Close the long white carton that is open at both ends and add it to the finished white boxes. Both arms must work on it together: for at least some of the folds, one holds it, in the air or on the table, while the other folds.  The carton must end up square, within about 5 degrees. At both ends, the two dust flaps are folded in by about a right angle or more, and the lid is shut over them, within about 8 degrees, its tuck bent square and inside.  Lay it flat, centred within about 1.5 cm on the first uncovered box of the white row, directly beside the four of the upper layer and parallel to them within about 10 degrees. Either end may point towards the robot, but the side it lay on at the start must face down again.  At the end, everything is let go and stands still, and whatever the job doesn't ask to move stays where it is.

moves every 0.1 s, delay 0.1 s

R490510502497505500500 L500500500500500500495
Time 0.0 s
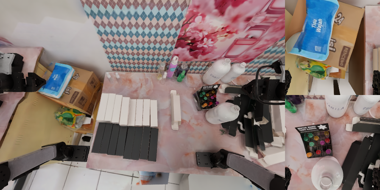C568 R606603296502588548600497501094 L388602311505583556600499493094

R479521504494510501500 L500500500500500500495
R476524505493512501500 L500500500500500500494
R477523505494512501495 L500500500500500500494
R478521506495510500495 L500500500500500500494
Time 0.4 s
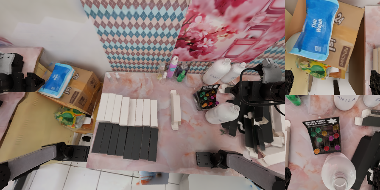C568 R596609296502591540600498499092 L388602311505583556600499493086

R473525507494507501494 L500500500500500500494
R481519507496506501500 L500500500500500500494
R481520507496506501494 L500500500500500500494
R477521507495505500500 L500500500500500500494
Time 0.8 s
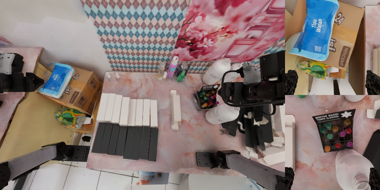C568 R588616297501594534600500497085 L388602311505583556600499493077

R469526506493504500500 L500500500500500500494
R478521506495504500500 L500500500500500500494
R480522505495505500500 L500500500500500500494
R477522505495505500500 L500500500500500500494
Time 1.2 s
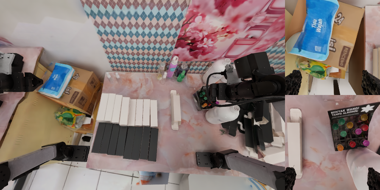C568 R579623298500596528600501497083 L388602311505583556600499493068

R469527505493503500500 L500500500500500500494
R478523504494503500500
R479524504494504500495
R477524504494504500495
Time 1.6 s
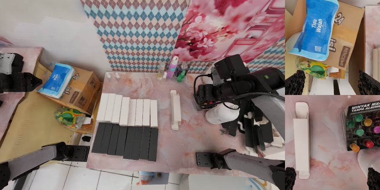C568 R570630300499598521600501498081 L388602311505583556600499493063

R469529503492503500494
R477524502493502500500
R477525502493503500494
R475526502493503501500
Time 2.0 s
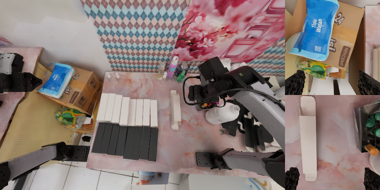C568 R562637301500599515600500498074 L388602311505583556600499493063

R467531502492502501500
R475524501493502502500
R476523503495502502500
R475524506497502503500
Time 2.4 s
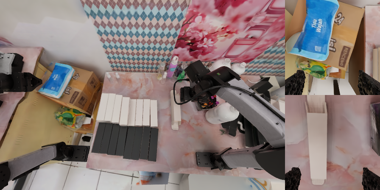C568 R554645302500600509600501498072 L388602311505583556600499493063

R471529507496501502500
R474526505496501502500
R483524500495501501500
R490520497495501500500
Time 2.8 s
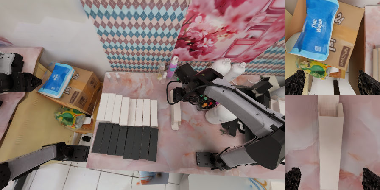C568 R547653304498600506600502499072 L388602311505583556600499493063

R494520494495501499500
R496522491493501498500
R497521490493501498500
R498519491494501498500
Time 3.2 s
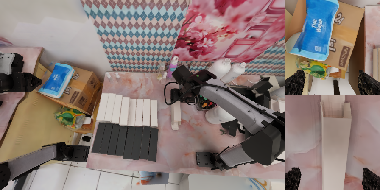C568 R546657304499600503600501499072 L388602311505583556600499493063

R498517491494501498500
R498516490494501498500
R498516490494501498500
R499516490494501498500
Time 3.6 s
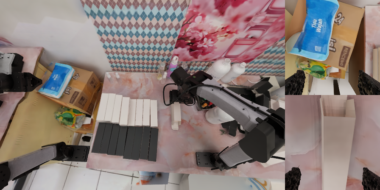C568 R545660303499600502600501500072 L388602311505583556600499493063

R500513491494501498500
R500511491495501498500
R500508492495501498500
R500507492496501498500
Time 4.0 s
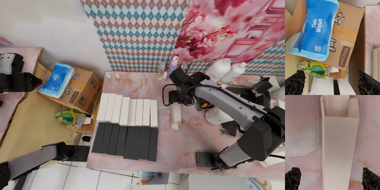C568 R545661303500600501600500500072 L388602311505583556600499493063

R501507492496501498500
R501507492496501498500
R501507493496501499500
R502505493496501499500
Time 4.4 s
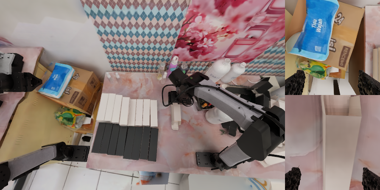C568 R545663302500600500600500499072 L388602311505583556600499493063

R502502495
R502500496
R502500496
R502500497
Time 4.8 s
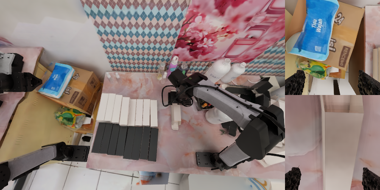C568 R545663302500600498600500499072 L388602311505583556600499493063

R502500498
R501500498
hold
hold
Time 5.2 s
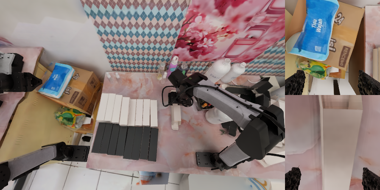C568 R545663301501600497600499499072 L388602311505583556600499493063

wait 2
R501500499502501501500
R502500498503502501500
R500504499504502502500
R496504504506501504500
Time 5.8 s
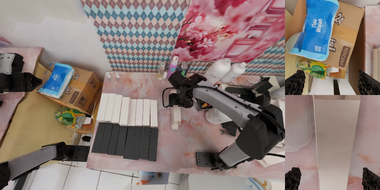C568 R547666298503600493600497498072 L388602311505583556600499493063

R492506507508500505500
R491508507508500505500
R491502509508500505500
R491501510508500505500
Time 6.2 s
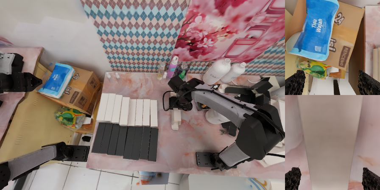C568 R547672296504600493600496498072 L388602311505583556600499493063

R492501510507500504500
R494504508506500504500
R494502508506500503500
R495502507505500503500
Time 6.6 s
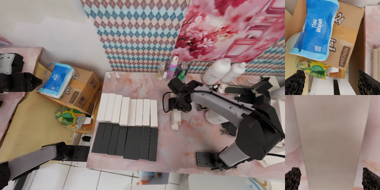C568 R547674296503600494600497497072 L388602311505583556600499493063

R495502507505500503500
R496504506504500502500
R496503506503500502500
R494501507504500502495
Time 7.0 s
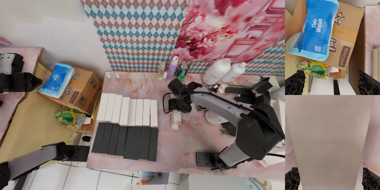C568 R547675295503600494600497497072 L388602311505583556600499493062

R493500507504500502495
R493500507504500502494
R494500507504500502494
R495500507504500502494
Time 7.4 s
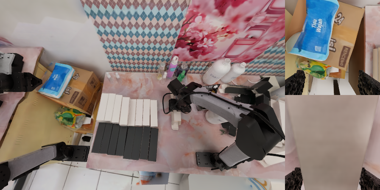C568 R547675295503600494600497497063 L388602311505583556600499493062

R495501507503500502494
R495500507503500502494
R496500506503500502494
R497500505502500501494
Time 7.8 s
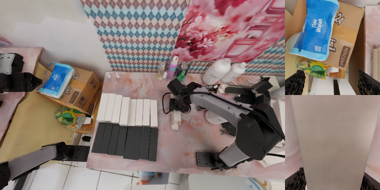C568 R546675296502600496600498497055 L388602311505583556600499493062

R498500503501500501494
R499500501501500500494
R500500500500500500494
R500500500500500500494
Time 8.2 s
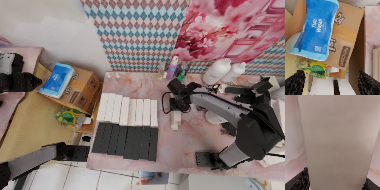C568 R545676297501600497600499497046 L388602311505583556600499493062

R501500500500500500494
R501500500500500500494
R502500499500500499494
R502500499500500499494
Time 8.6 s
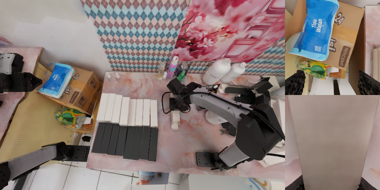C568 R545676297500600498600500497040 L388602311505583556600499493062

R502500499500500499495
R502500499500500499495
R502500499500500499507
R502500499
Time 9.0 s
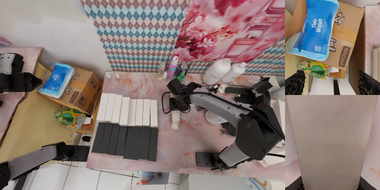C568 R545676297500600498600500497040 L388602311505583556600499493062

R502500499
R502500499
R502500499
R502500499
R502500499
R502500499
R502500499
R502500499
R502500499
R502500499
R502500499
R506487493497502497500 L505500500503500499500
R509474486494504495500 L509499500506501498500
R512461480491506493500 L514498500509502498500
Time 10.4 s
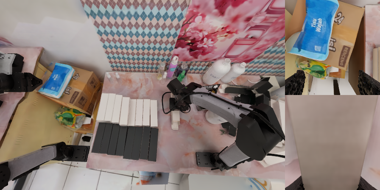C568 R547675296503600496600497496040 L389604310506584555600499492062

R507460485493506496500 L511492501511501498500
R496451495499509501500 L513488503514501497500
R488446500503512503500 L515488505515500496500
R484444503504513504500 L517490506515501496500
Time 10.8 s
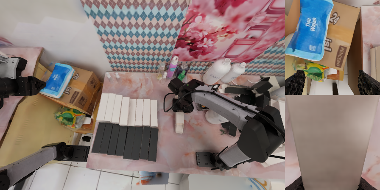C568 R549666292509599489599490489040 L392604309507579560600498490062

R479445504506516505500 L526493502517502495500
R477448501506519505500 L533497497519503493500
R479456500505517505500 L530497496518503494500
R479462498504519505500 L529494497520502493504
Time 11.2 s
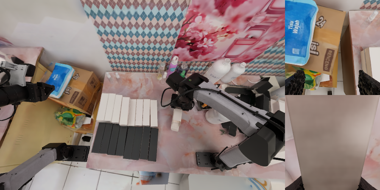C568 R543655293506600493596492475040 L403607304516572567598494483062

R479467496504520505500 L531494501521501492500
R481471496503518505500 L528496502518501493500
R479475496503519505500 L529494502519500492500
R478477496503520505500 L530493503520500491500
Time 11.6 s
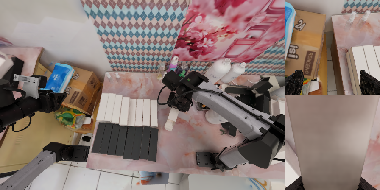C568 R539650292505600495591493459040 L413610301524563574596492475066

R479480496502518505500 L528494502519500491500
R478482495502519504500 L528492500519500490500
R478485495501520504500 L529489500520500488500
R478487495501519504500 L529490499519501488500
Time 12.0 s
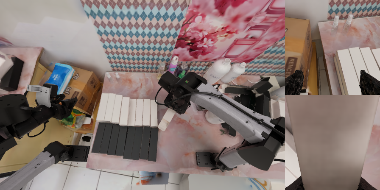C568 R534646290503600497583495444040 L425614296535552578593490465066

R477490494500519503500 L530490497518501487505
R476492493500520503500 L531488496518502487505
R476493493500519503500 L531487495517502487500
R475493490500519503500 L530488493516503486500
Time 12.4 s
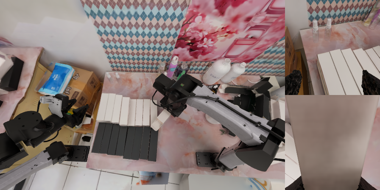C568 R528646287503600498572496431040 L437618290547540578588489453070

R473493489499519502500 L530487491516503485500
R473493488499518502500 L530487489515504485500
R467494486499512503500 L530486486514504485500
R463494483499507503500 L530483485513504484500
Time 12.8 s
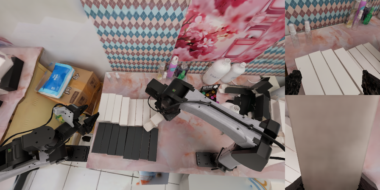C568 R521645283503600498562497421040 L447621283559530575581490442070

R459494482500503504500 L529485483512505485500
R470494488499502503500 L528486482511505485505
R483494494499502503500 L529488480510506487505
R492493500499503502500 L529489479510506488500
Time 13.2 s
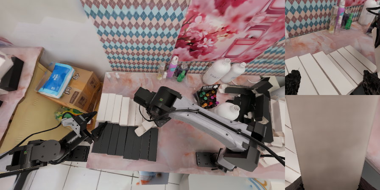C568 R512646278502600499562498422040 L457622273570519569572489431075

R495493502499503502500 L529488478509507489500
R495493502499502503500 L529488477509508489500
R494494502499501503500 L530487476508508489500
R495495502498501503500 L531488475507509489500
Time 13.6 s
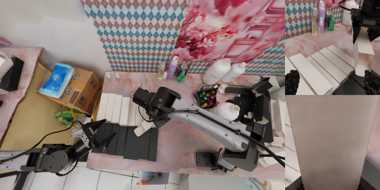C568 R512645278501600499561499421040 L467625263578513561562493422075

R496497501 L532489475506510490500
R498500499 L533490476505511490500
R499501498 L523487483504508490500
R499501497 L521495494503505494500
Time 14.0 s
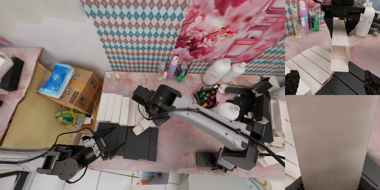C568 R511644279500600498560499420040 L477629255584510553554497416075

L520506503502502499500
L523519507502501504500
L520514507502500503500
L523498509501501497500
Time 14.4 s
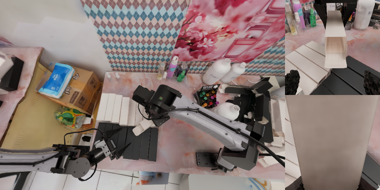C568 R511644278499600497560498420040 L481639257583518554554505416075

L526485510501501492500
L525479510500502490500
L525477507500502490500
L523477506500503490500
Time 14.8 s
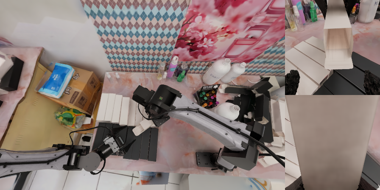C568 R511644278499600497560498420040 L486642260582519554554506416075

L522478506500502491500
L520480506501502492500
L517480504501502492500
L516480504501502492500
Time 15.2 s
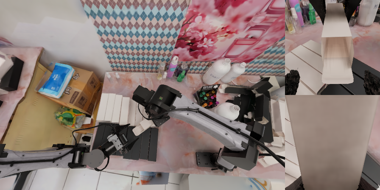C568 R511644278499600497560498420040 L489641262582518554554505416075

L516481504501502492500
L517481505501502492500
L517481505500502492500
L514480504500502492500
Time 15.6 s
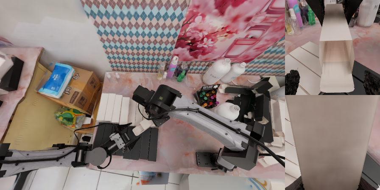C568 R511644278499600497560498420040 L491642263583518554554505416075

L512480502501502492500
L511481501501501493500
L510482501501501493500
L510482501501501493500
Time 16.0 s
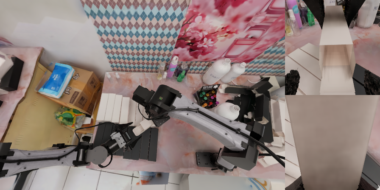C568 R511644278499600497560498420040 L492641263583517553553505416075

L509482501501501493500
L508484501501501494500
L505489500500501496500
L503495500
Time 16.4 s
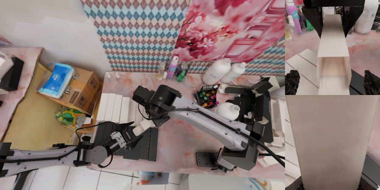C568 R511644278499600497560498420040 L494637263584512553553502415075

hold
hold
hold
hold
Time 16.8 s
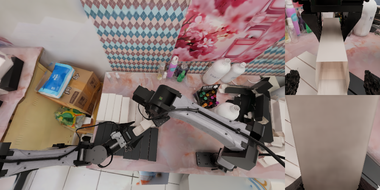C568 R511644278499600497560498420040 L495636263584512552552502415075

L502505501
L505510501
L505510502500500500495
L504505501500500499495
L502497501500500498494
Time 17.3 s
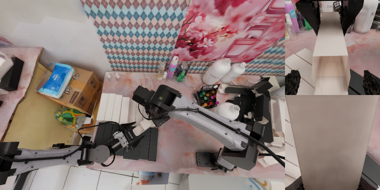C568 R511644278499600497560498420040 L496640264584514552552503415071

L502495501500500498494
L501497500500500499494
L500498500500500499494
L499499500500500499494
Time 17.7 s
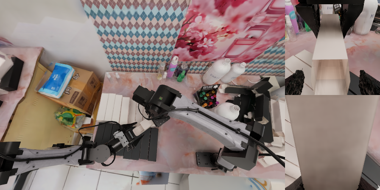C568 R511644278499600497560498420040 L496639264584512552553502415062

L500500500500500500494
L499500500500500500494
L499501500500500500494
L499501500500500500494
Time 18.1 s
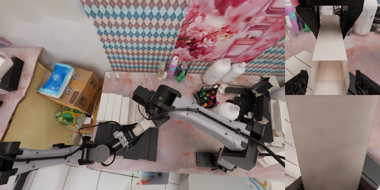C568 R511644278499600497560498420040 L496639264584512552552501415053

L499501500500500500494
L499501500500500500494
L499501500500500501494
L499502500500500501494
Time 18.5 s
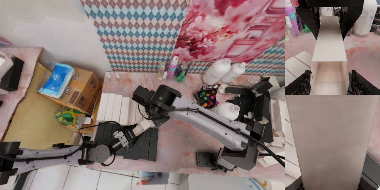C568 R511644278499600497560498420040 L497638264584511552553501415045

L499502500500500501494
L499502500500500501494
L499502499500500501494
L499502499500500501494
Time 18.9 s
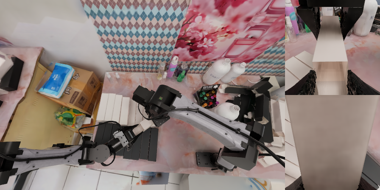C568 R511644278499600497560498420040 L496638264584511552553501415036

L499502499500500501494
L499502499500500501494
L499502500500500501495
hold
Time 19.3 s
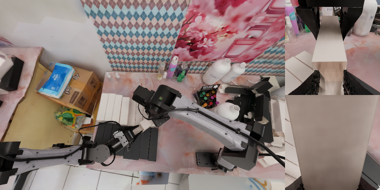C568 R511644278499600497560498420040 L497638264584511552553501415028

hold
L499502500
hold
L501501501500500501495
L502500502500500501495
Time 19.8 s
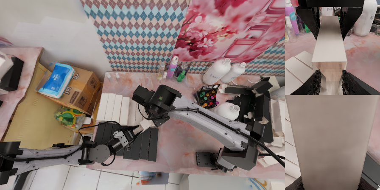C568 R510644278499600497560498420040 L497638264585511552552501415025

L507500505500500501494
L511500508500500501494
L513499509500500500494
L513499509500499500494
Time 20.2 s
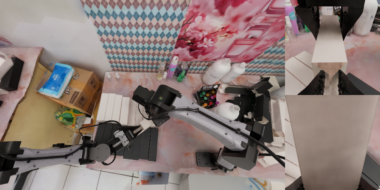C568 R511644279500600498560499420040 L498639265584512552553501415016

L510498506500500500494
L508497503
L505498501
L503499500
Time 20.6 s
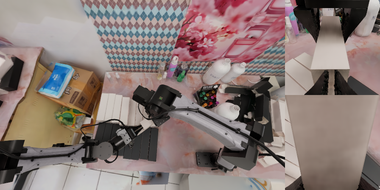C568 R511644279500600498560499420040 L499639266584512553553501415010

L492498492
L482497485
L469498478500500500495
L463498475500499499495
L466500482500496500500
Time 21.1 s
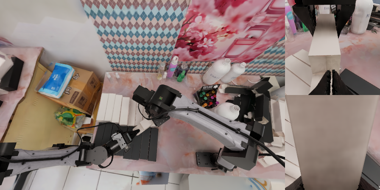C568 R511644279499600498560499420040 L491638258587511549549502413000

L471506488500495500500
L475511493499494501500
L481511498499494501500
L489511503499495499500
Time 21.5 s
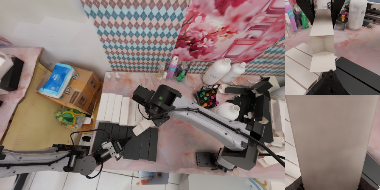C568 R511644279499600497560498420040 L485641253586513549549504413000

L495511506499495498500
L497511506499496498500
L501507507499496497500
L504499509498496495500
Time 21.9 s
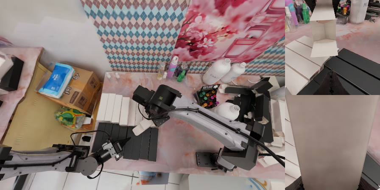C568 R511644279499600497560498420040 L485646254585515550550506413000

L504497508499496495500
L505494509499497495500
L508491508499498495500
L509490509499498495500
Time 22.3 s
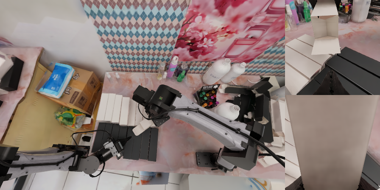C568 R511644279499600497560498420040 L485647256584515552552506414000

L511490507499499495500
L512489504499500495500
L510489502499500495500
L509489501499500495500
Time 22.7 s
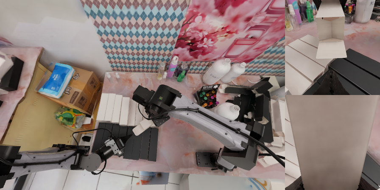C568 R511644279499600497560498420040 L486646257584515553552505415000

L508491501499500495500
L507491502499500495500
L507491502499500495500
L506491501499500495500
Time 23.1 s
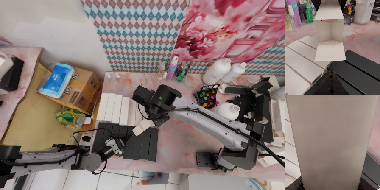C568 R511644279499600497560498420040 L487646258584514553553504415000

L504493500499500497500
L502497500
hold
hold
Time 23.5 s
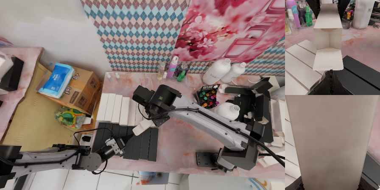C568 R511644279499600497560498420040 L488644258584512552552502415000

hold
L500499501
L501497502
L502498502
L502499502
L503501502
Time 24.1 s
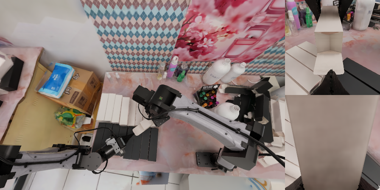C568 R511644279499600497560498420040 L489642258584511553553502415000

L503502503
L504502503
L505504503
L505506503500500503500
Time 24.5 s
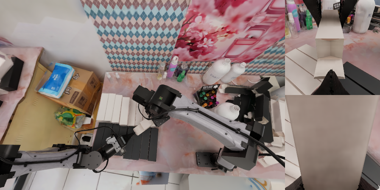C568 R511644279499600497560498420040 L490641260584509553553500415000

L504508503500500504500
L503508502500501504500
L502506501500501503500
L501506500501501503500
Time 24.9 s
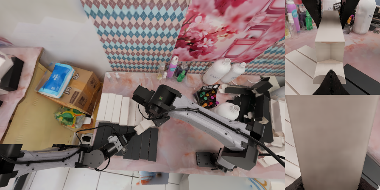C568 R511644279499600497560498420040 L491641260584510553553500415000

L500507499501500503500
L500506499501500503500
L500505499
L500504499
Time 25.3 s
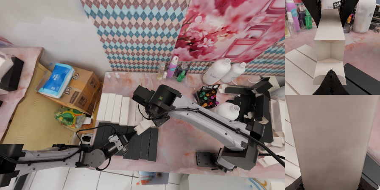C568 R511644279499600497560498420040 L492642260584510553553500415000

L500503499
L500502500
hold
hold
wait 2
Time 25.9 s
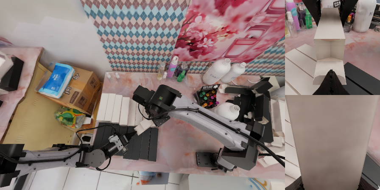C568 R511644279500600497560498420040 L492642260584511553553501415000

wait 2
L500502499
L500502499
L499502500
L499502501
L491501495
L483499488
L483513489
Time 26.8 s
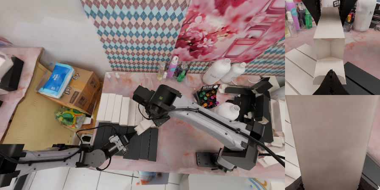C568 R511644278500600497560498420040 L491643259585512552552502415000

L484526494
L492531505499497499500
L500523509499497497500
L509499514499498492500
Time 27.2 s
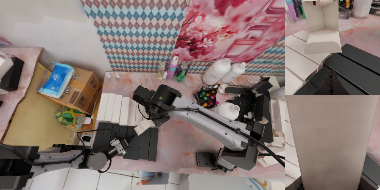C568 R511644278500600497560498420040 L489655257584519551551507414000

L516485517499498490500
L517475514499499490500
L514472507500501491500
L506475502500502494500
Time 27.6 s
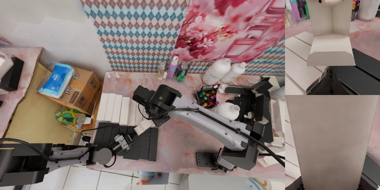C568 R511644278500600497560498420040 L494652262583514554554504416000

L501474501500502496500
L501471502500502497500
L502470503500501497500
L504476504
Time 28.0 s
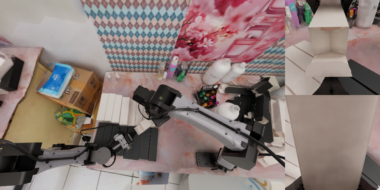C568 R511644278500600497560498420040 L495645263584512554554502416000

L504482504
L504487505
L504488505
L503488504
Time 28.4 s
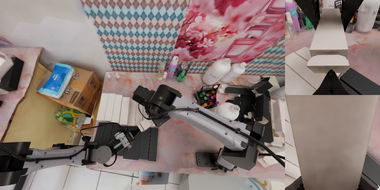C568 R511644278499600497560498420040 L497643264583513554554503416000

L503487503
L502487502499502498500
L502487502499502497500
L501487501500502497500
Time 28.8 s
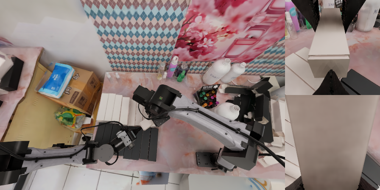C568 R511644279499600497560498420040 L498642265583515554554504416000

L500488500500501496500
L500488500500501496500
L500488500500501496500
L500488500500501496500
L499488500500501496500
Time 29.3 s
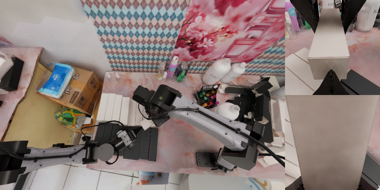C568 R511644279499600497560498420040 L498642265584514553553503415000

L499491500500500497500
L500495500
hold
hold
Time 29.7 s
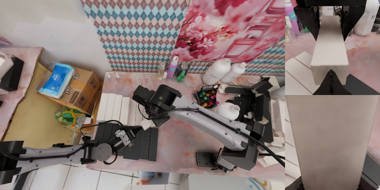C568 R511644279499600497560498420040 L498639265584512553553502415000

hold
R500500501501493500500 L493500495
R500500501501486500500 L486499490
R500500501501463500500 L477498485500500500520
R501500500501445499500 L469501482500499502520
R501500501501452499500 L474508489500498504511
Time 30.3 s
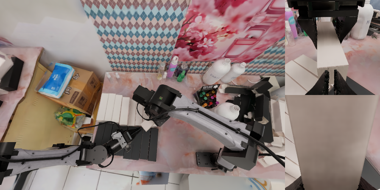C568 R511644278499600497578499437040 L494634261586508550550500414020

R501500501501444499500 L479513494499497505521
R501500501500436499500 L482517498499496506521
R501500501500425499500 L484520498499497506531
R501500501500419499500 L487517500499497505520
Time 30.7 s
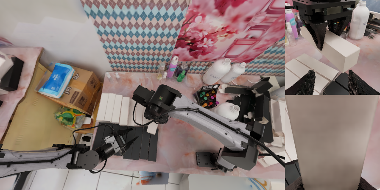C568 R511644278501600497599499490040 L491633258586508550550501414050

R501500501500416500500 L490516501499496505526
R501500500500415499500 L491515501499497504517
R501500500500414500500 L491514501499497504509
R500500500500414500500 L492514501499497504500
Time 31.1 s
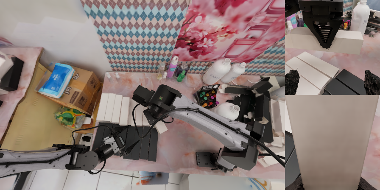C568 R512644277502600498577500564040 L490634259586509551551501414076

R501500500500413500500 L493512501499498503500
R500500500500413500500 L495507501
R500500500500414500500 L497504501
R500500500500414500500
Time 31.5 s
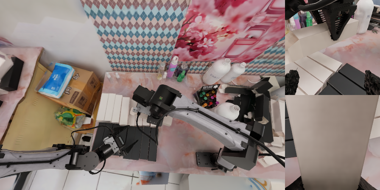C568 R513644277502600500506500600040 L488637259584512552552502415076

R500500499500429500500 L503500502
R500500499500443500500 L507501505
R500500499500463500500 L511502507
R500500499500478500500 L515503508
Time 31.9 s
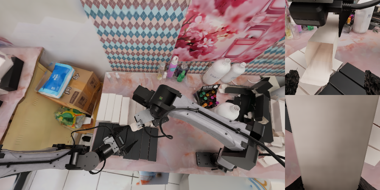C568 R513644278502600501449500586040 L488638260584513553553502415076

R500500499500488500500 L518499508
R500500499499494500500 L520491506500502496500
R500500498499496500500 L522486504500503494500
L522485503501503494500
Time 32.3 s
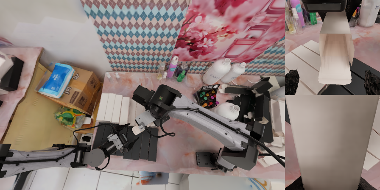C568 R514644279502600502441500581040 L490642262582516555555504417076

L521487504501503494500
L520488503501503495500
L517487502501504494500
L515486500501504494500
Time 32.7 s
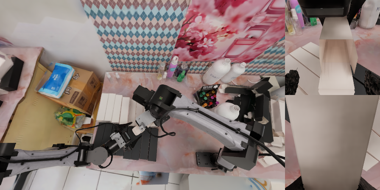C568 R514644279502600502440500580040 L492642264582516555555504417076

L514487500501504495500
L514488500501504495500
L513488500501503495500
L511489499501503496500
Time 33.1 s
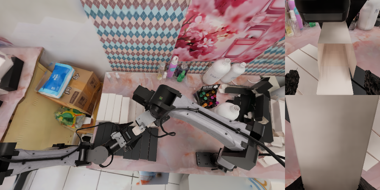C568 R514644279502600502440500580040 L494641264583514554554502416076

L507492498501502497500
L504496499
hold
hold
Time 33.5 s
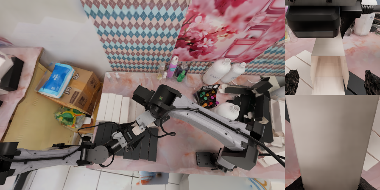C568 R514644279502600502440500580040 L496638263584511552553502415076

hold
hold
L500499503500500500495
L501498505500500500495
L501498504500500500494
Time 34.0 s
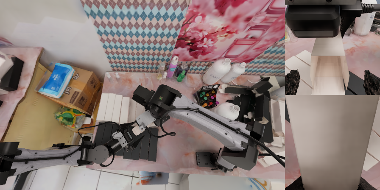C568 R514644279502600502440500580040 L496638264584511553553502415072

L501499501500500501494
L501501499500501501494
L500501499500500501494
L500502499500500502494
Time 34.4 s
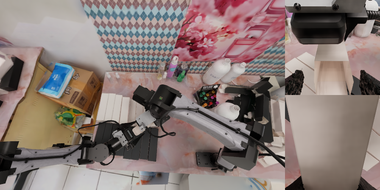C568 R514644278502600502440500580040 L496637265584511553553501415064

L500502499500500501494
L499503499500500502494
L499504499500500502494
L499504499500500502494
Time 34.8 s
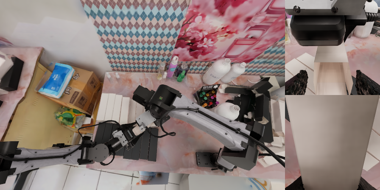C568 R514644278503600501440500580040 L496637265584510553553501415055

L499503499499500502494
L499503500499500502494
L499502500500500501494
L499500500500500500494
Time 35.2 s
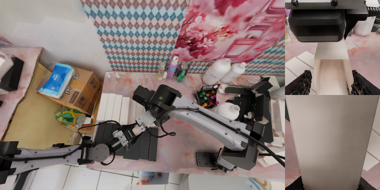C568 R514644278503600501440500580040 L496638265584512553553502415046

L500499500500500499494
L500498500500500499494
L500498500500500499494
L500498500500500499494
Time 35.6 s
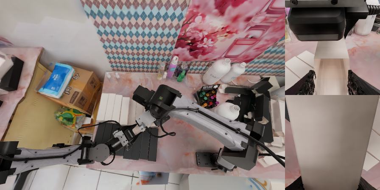C568 R514644278503600501440500580040 L496638265584512553553502415037

L500499500500500499494
L500499500500500499494
L500499500500500499494
hold
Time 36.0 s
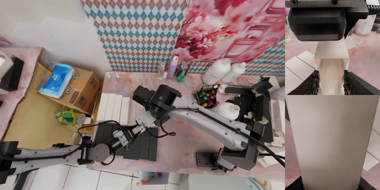C568 R514644278503600501440500580040 L496638265584512553553502415028

hold
hold
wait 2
L501498501500500499495
L503498502500500500495
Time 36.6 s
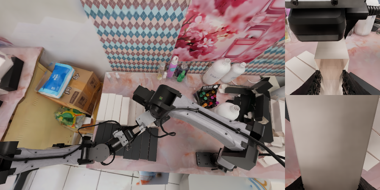C568 R514644278503600501440500580040 L496638265584512553553502415025

L507498505500500500494
L512498508500500500494
L513499509500500500494
L512500508500500500494
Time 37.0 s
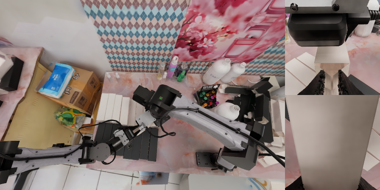C568 R514644278503600501440501580040 L498638266584512553553502415016

L508500505500501500494
L505500503
L503499501
L501499500
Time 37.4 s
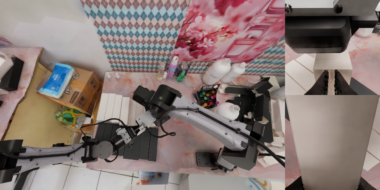C568 R514644278503600501440501580040 L499638267584512553553502415010

L490497492
L480496485
L468497478500500500495
L461499475500499501495
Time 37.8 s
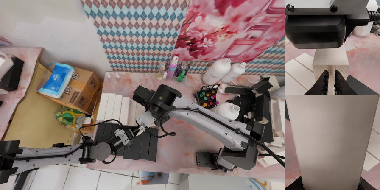C568 R514644278503600501440501580040 L495636262586510550551501414005

L463504481500497503495
L467515488500495505500
L470523492499495506500
L477524497499495507500
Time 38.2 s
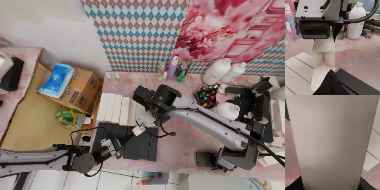C568 R514644278503600501440501580040 L487634255587507549549500413000

L485524502500495505507
L491523506500495504500
L493523505500496504500
L497519506500497503500
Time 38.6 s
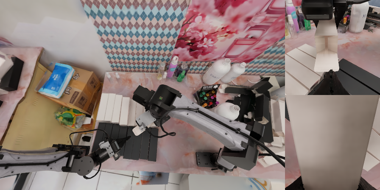C568 R514644278503600501440501580040 L485640255586511550551502414000

L500510508499497500500
L500508508
L501505508
L503502507
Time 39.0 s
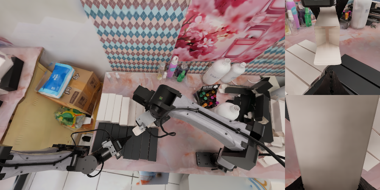C568 R514644278503600501440501580040 L485642256585511552552502415000

L505501507
L506501506
L508499505
L507499502
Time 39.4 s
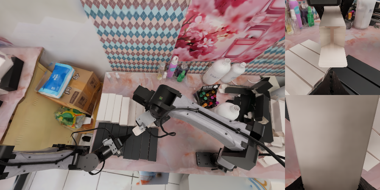C568 R514644278503600501440501580040 L486643258584512553553502415000

L505500501
L504500501
L504500501
L503500501
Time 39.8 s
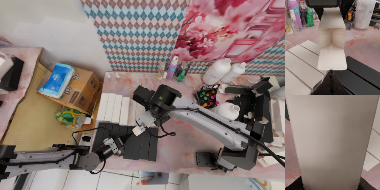C568 R514644278503600501440501580040 L487643258584512553553502415000

L503500501
L503499501
hold
hold
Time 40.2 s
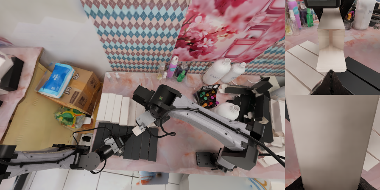C568 R514644278502600501440500580040 L487642258584511553553502415000

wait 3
L501502501
L502502502
L504501503
L505498503
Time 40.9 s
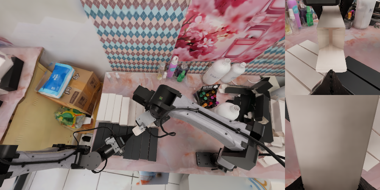C568 R514644278503600501440500580040 L488644259584513553553502415000

L506497503
L506497504
L506498503
L505497503
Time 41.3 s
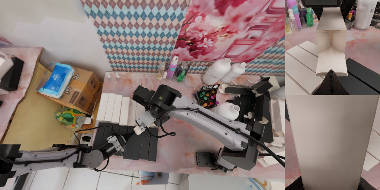C568 R514644278503600501440500580040 L490643261584513553553501415000

L504497501
L503498501
L502499500
hold
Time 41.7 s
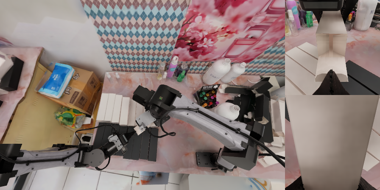C568 R514644278503600501440500580040 L491643261584512553553501415000

hold
L501498500
hold
hold
hold
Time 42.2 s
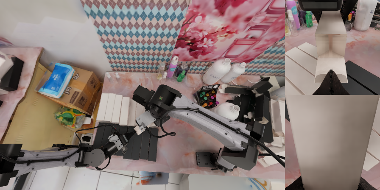C568 R514644278503600501440500580040 L491643261584512553553501415000

hold
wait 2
L492500494
L485499488
L484512488
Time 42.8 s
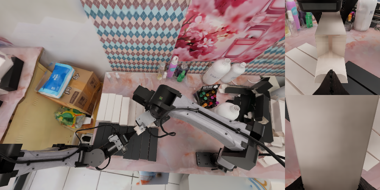C568 R514644278503600501440500580040 L491642260585511552552501415000

L484527492
L491534502500497502500
L498531508500497502500
L506511512500497498500
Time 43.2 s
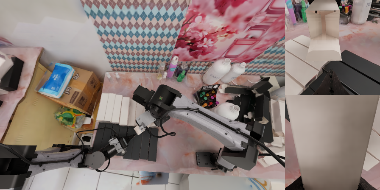C568 R514644278503600501440500580040 L490652258585515550550503414000

L512497516500498496500
L513486513500499496500
L511481507500500497500
L504482501
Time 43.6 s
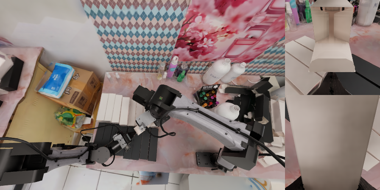C568 R514644278503600501440500580040 L494650263584511553554501416000

L499480499
L498481501
L499485502500501504500
L501492504500501506500
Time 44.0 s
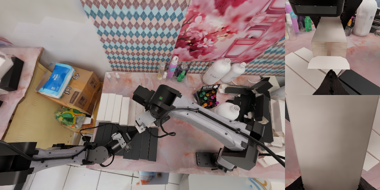C568 R514644278503600501440500580040 L495641263584507553553499415000

L502496504500501507500
L502498503500501506500
L502499502500501505500
L501500502499501505500
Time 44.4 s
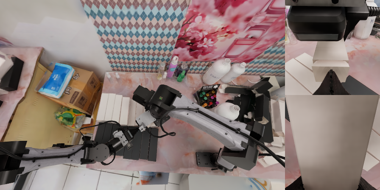C568 R514644278503600501440500580040 L497638265584508553553500415000

L501500502499500504500
L500500501499500504500
L499500500500500503500
L498502500500500503500
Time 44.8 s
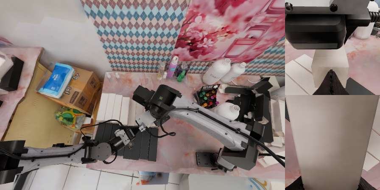C568 R514644278503600501440500580040 L498638266584509553553501415000

L497502500500500503500
L497502500
L497502499
L497502499
L498501499
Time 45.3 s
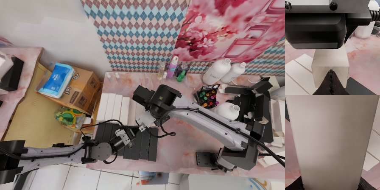C568 R514644278503600501440500580040 L498638266584511553553502415000

L498499499
hold
hold
hold
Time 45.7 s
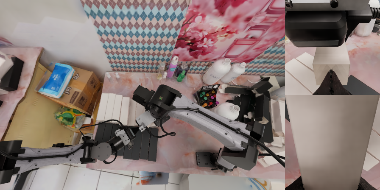C568 R514644278502600501440500580040 L498638266584512553553502415000

hold
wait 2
R500500500500507500500 L493497494
R500500500500514500500 L485496489
R500500500500534500500 L476504487494499503500
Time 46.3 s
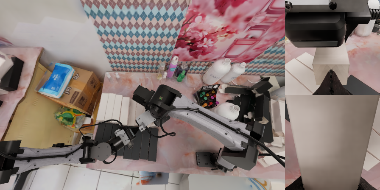C568 R514644278503600501444500583040 L497636265585510552552501415000

R500500500500552500500 L469520487489497508500
R500500501500565500500 L465536490485494514500
R500500500500572500500 L463546491482493517500
R500500500500575500500 L461540492480489516500
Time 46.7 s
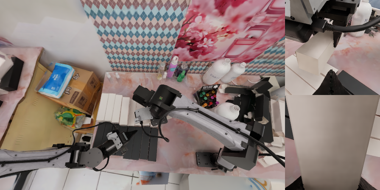C568 R513644278503600501493500600040 L491635259585518550551494414000

R500500500500577500500 L459530494479486514500
R500500500500577500500 L459516496481481512500
R500500501500578500500 L462503499485477511500
R500500501500578500500 L465495498492475511500
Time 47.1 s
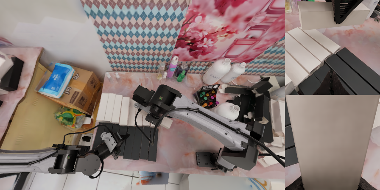C568 R512644277503600499568499573040 L482635255576536554562482424000

R500500501500578500500 L463495498498473514500
R490501506499560504500 L464496497506474515500
R479503511499541508500 L465496498513475516500
R471504515499526511500 L477500492515481515500
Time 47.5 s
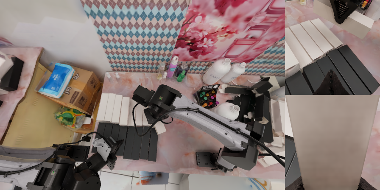C568 R510644277499600497596502529040 L478629250565542563574484434000

R468507517500518512500 L488498487516488512500
R474509514499513509500 L494496491514492508500
R471510519499512510500 L492498500512493505500
R465511525500512513500 L490500508510494504500
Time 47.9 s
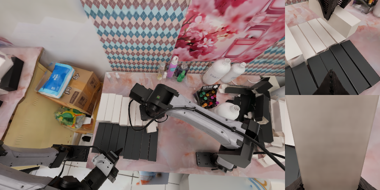C568 R502645280489599497598511516040 L478628243559542569578493438000

R468510525500511512500 L490502510509495504500
R467512527501510512500 L493503508509496504500
R467511526502509512500 L494502508508496504500
R468511526502508512500 L494502507508497504500
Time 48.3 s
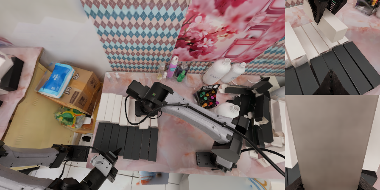C568 R492647285478598499597522507040 L477628245557541571580495440000

R474509523502507510500 L495502506507498503500
R482512519501506506500 L497500504505499501500
R488514515500505504500 L498500502503499501500
R491516512500504502500 L498502501
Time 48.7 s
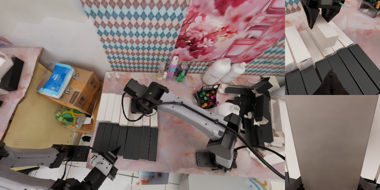C568 R487650289472596500596528503040 L476628246555538575581499441000

R494517511500503501500 L499503500
R496518510
R497520509499502499500
R499521508498502499500
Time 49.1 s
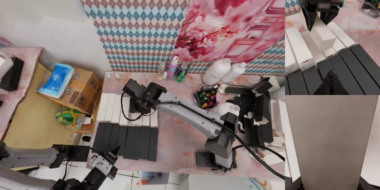C568 R485651290470595501595530502040 L476628246554538575581501441000

R500523507498503498500
R500519507499503499500
R501517507
R502516506
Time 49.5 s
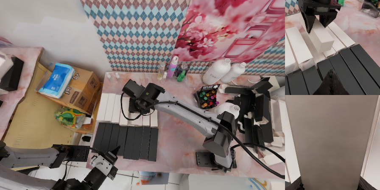C568 R484654290470595500595530500040 L476628246554538575581501441000

R503515506
R503514506
R503514505
R503513505
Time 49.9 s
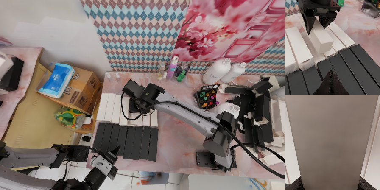C568 R485655291471596500596529500040 L476628246554538575581501441000

R502509504
R501504502
hold
hold
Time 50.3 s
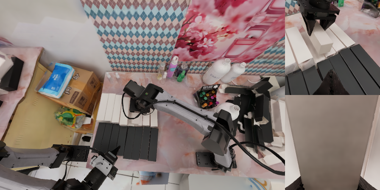C568 R485657292471596500596529499040 L476628246554538575581501441000

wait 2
R497504499500498499500
R494507498
R491509498500496500500
R491506499500496500500
R490502500501497502500
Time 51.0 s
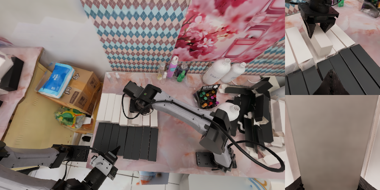C568 R485662291474596498596526498040 L476628246554538575581501441000

R490499501502497502500
R489499501502497503500
R490499500502497502500
R490500500502497502500
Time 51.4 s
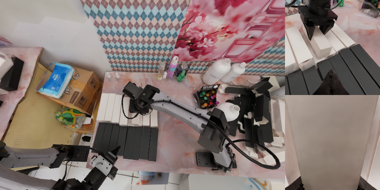C568 R484663292473596498596527498040 L476628246554538575581501441000

R491500499501497502500
R491498499501497502500
R492498499502497502500
R492498498502497502500
R492498499501497502500
R492498498501497502500
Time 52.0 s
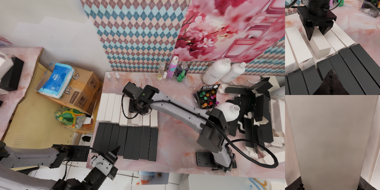C568 R484663292473596498596527498040 L476628246554538575581501441000

R493498498501497501500
R493498499501497501500
R494498499501498501500
R497499499
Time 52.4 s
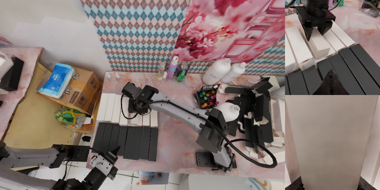C568 R482663292472596498596528500040 L476628246554538575581501441000

hold
hold
hold
R501499499500500500514
R501499499500500500510
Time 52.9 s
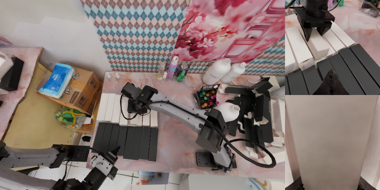C568 R482663292472596499596528501045 L476628246554538575581501441000

R501499499500500500505
hold
hold
hold
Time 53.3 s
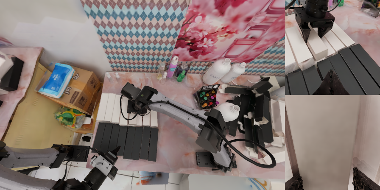C568 R482663292472596498596528501051 L476628246554538575581501441000

R502495500
R502491501
R502487501
R502483501
R500484500
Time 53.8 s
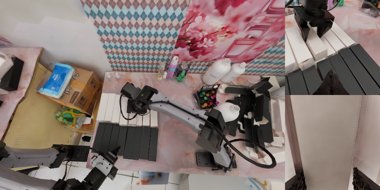C568 R481661292470595499595530501051 L476628246554538575581501441000

R500487499
R499490499
R497494498
R499499497498500497500
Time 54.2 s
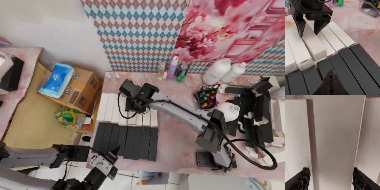C568 R479656293468595501595532502051 L476628246554538575581501441000

R502501495498500496500
R505489495498500496500
R506476496498501497500
R508465497498501498515
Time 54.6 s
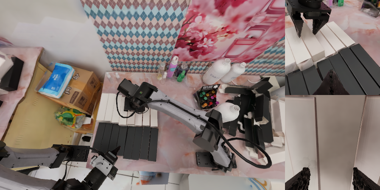C568 R478653293469595500595531502051 L476628246554538575581501441000

R512462496498501497515
R513478495497501495509
R514495495496501493500
R515510495495501492500
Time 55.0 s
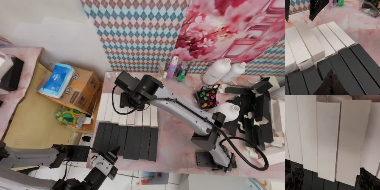C568 R477640293465594502594535503065 L476628246554538575581501441000

R512512497496501493500
R510508498497501495500
R508506499498501496500
R506505500499501497500
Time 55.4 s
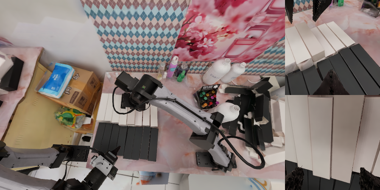C568 R479642292469595499595531502065 L476628246554538575581501441000

R504504500
R502503500
R502503500
R501502501
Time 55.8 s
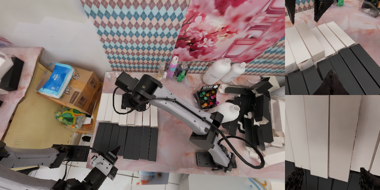C568 R480643291470595499595530502065 L476628246554538575581501441000

R501502501
R501502501
hold
hold
hold
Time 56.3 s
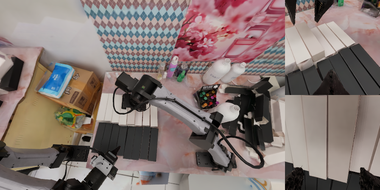C568 R480643292471596499596529502065 L476628246554538575581501441000

hold
hold
hold
hold
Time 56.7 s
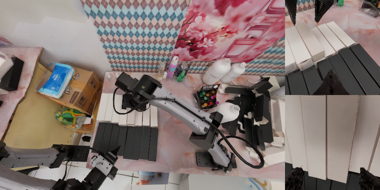C568 R480644291471596499596529502065 L476628246554538575581501441000

hold
hold
hold
hold
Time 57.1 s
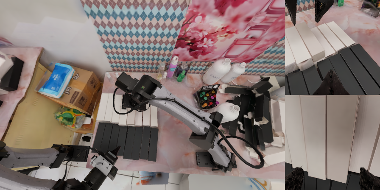C568 R480644291471596499596529502065 L476628246554538575581501441000

hold
hold
hold
hold
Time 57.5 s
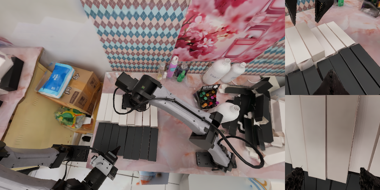C568 R480644291471596499596529502065 L476628246554538575581501441000

done
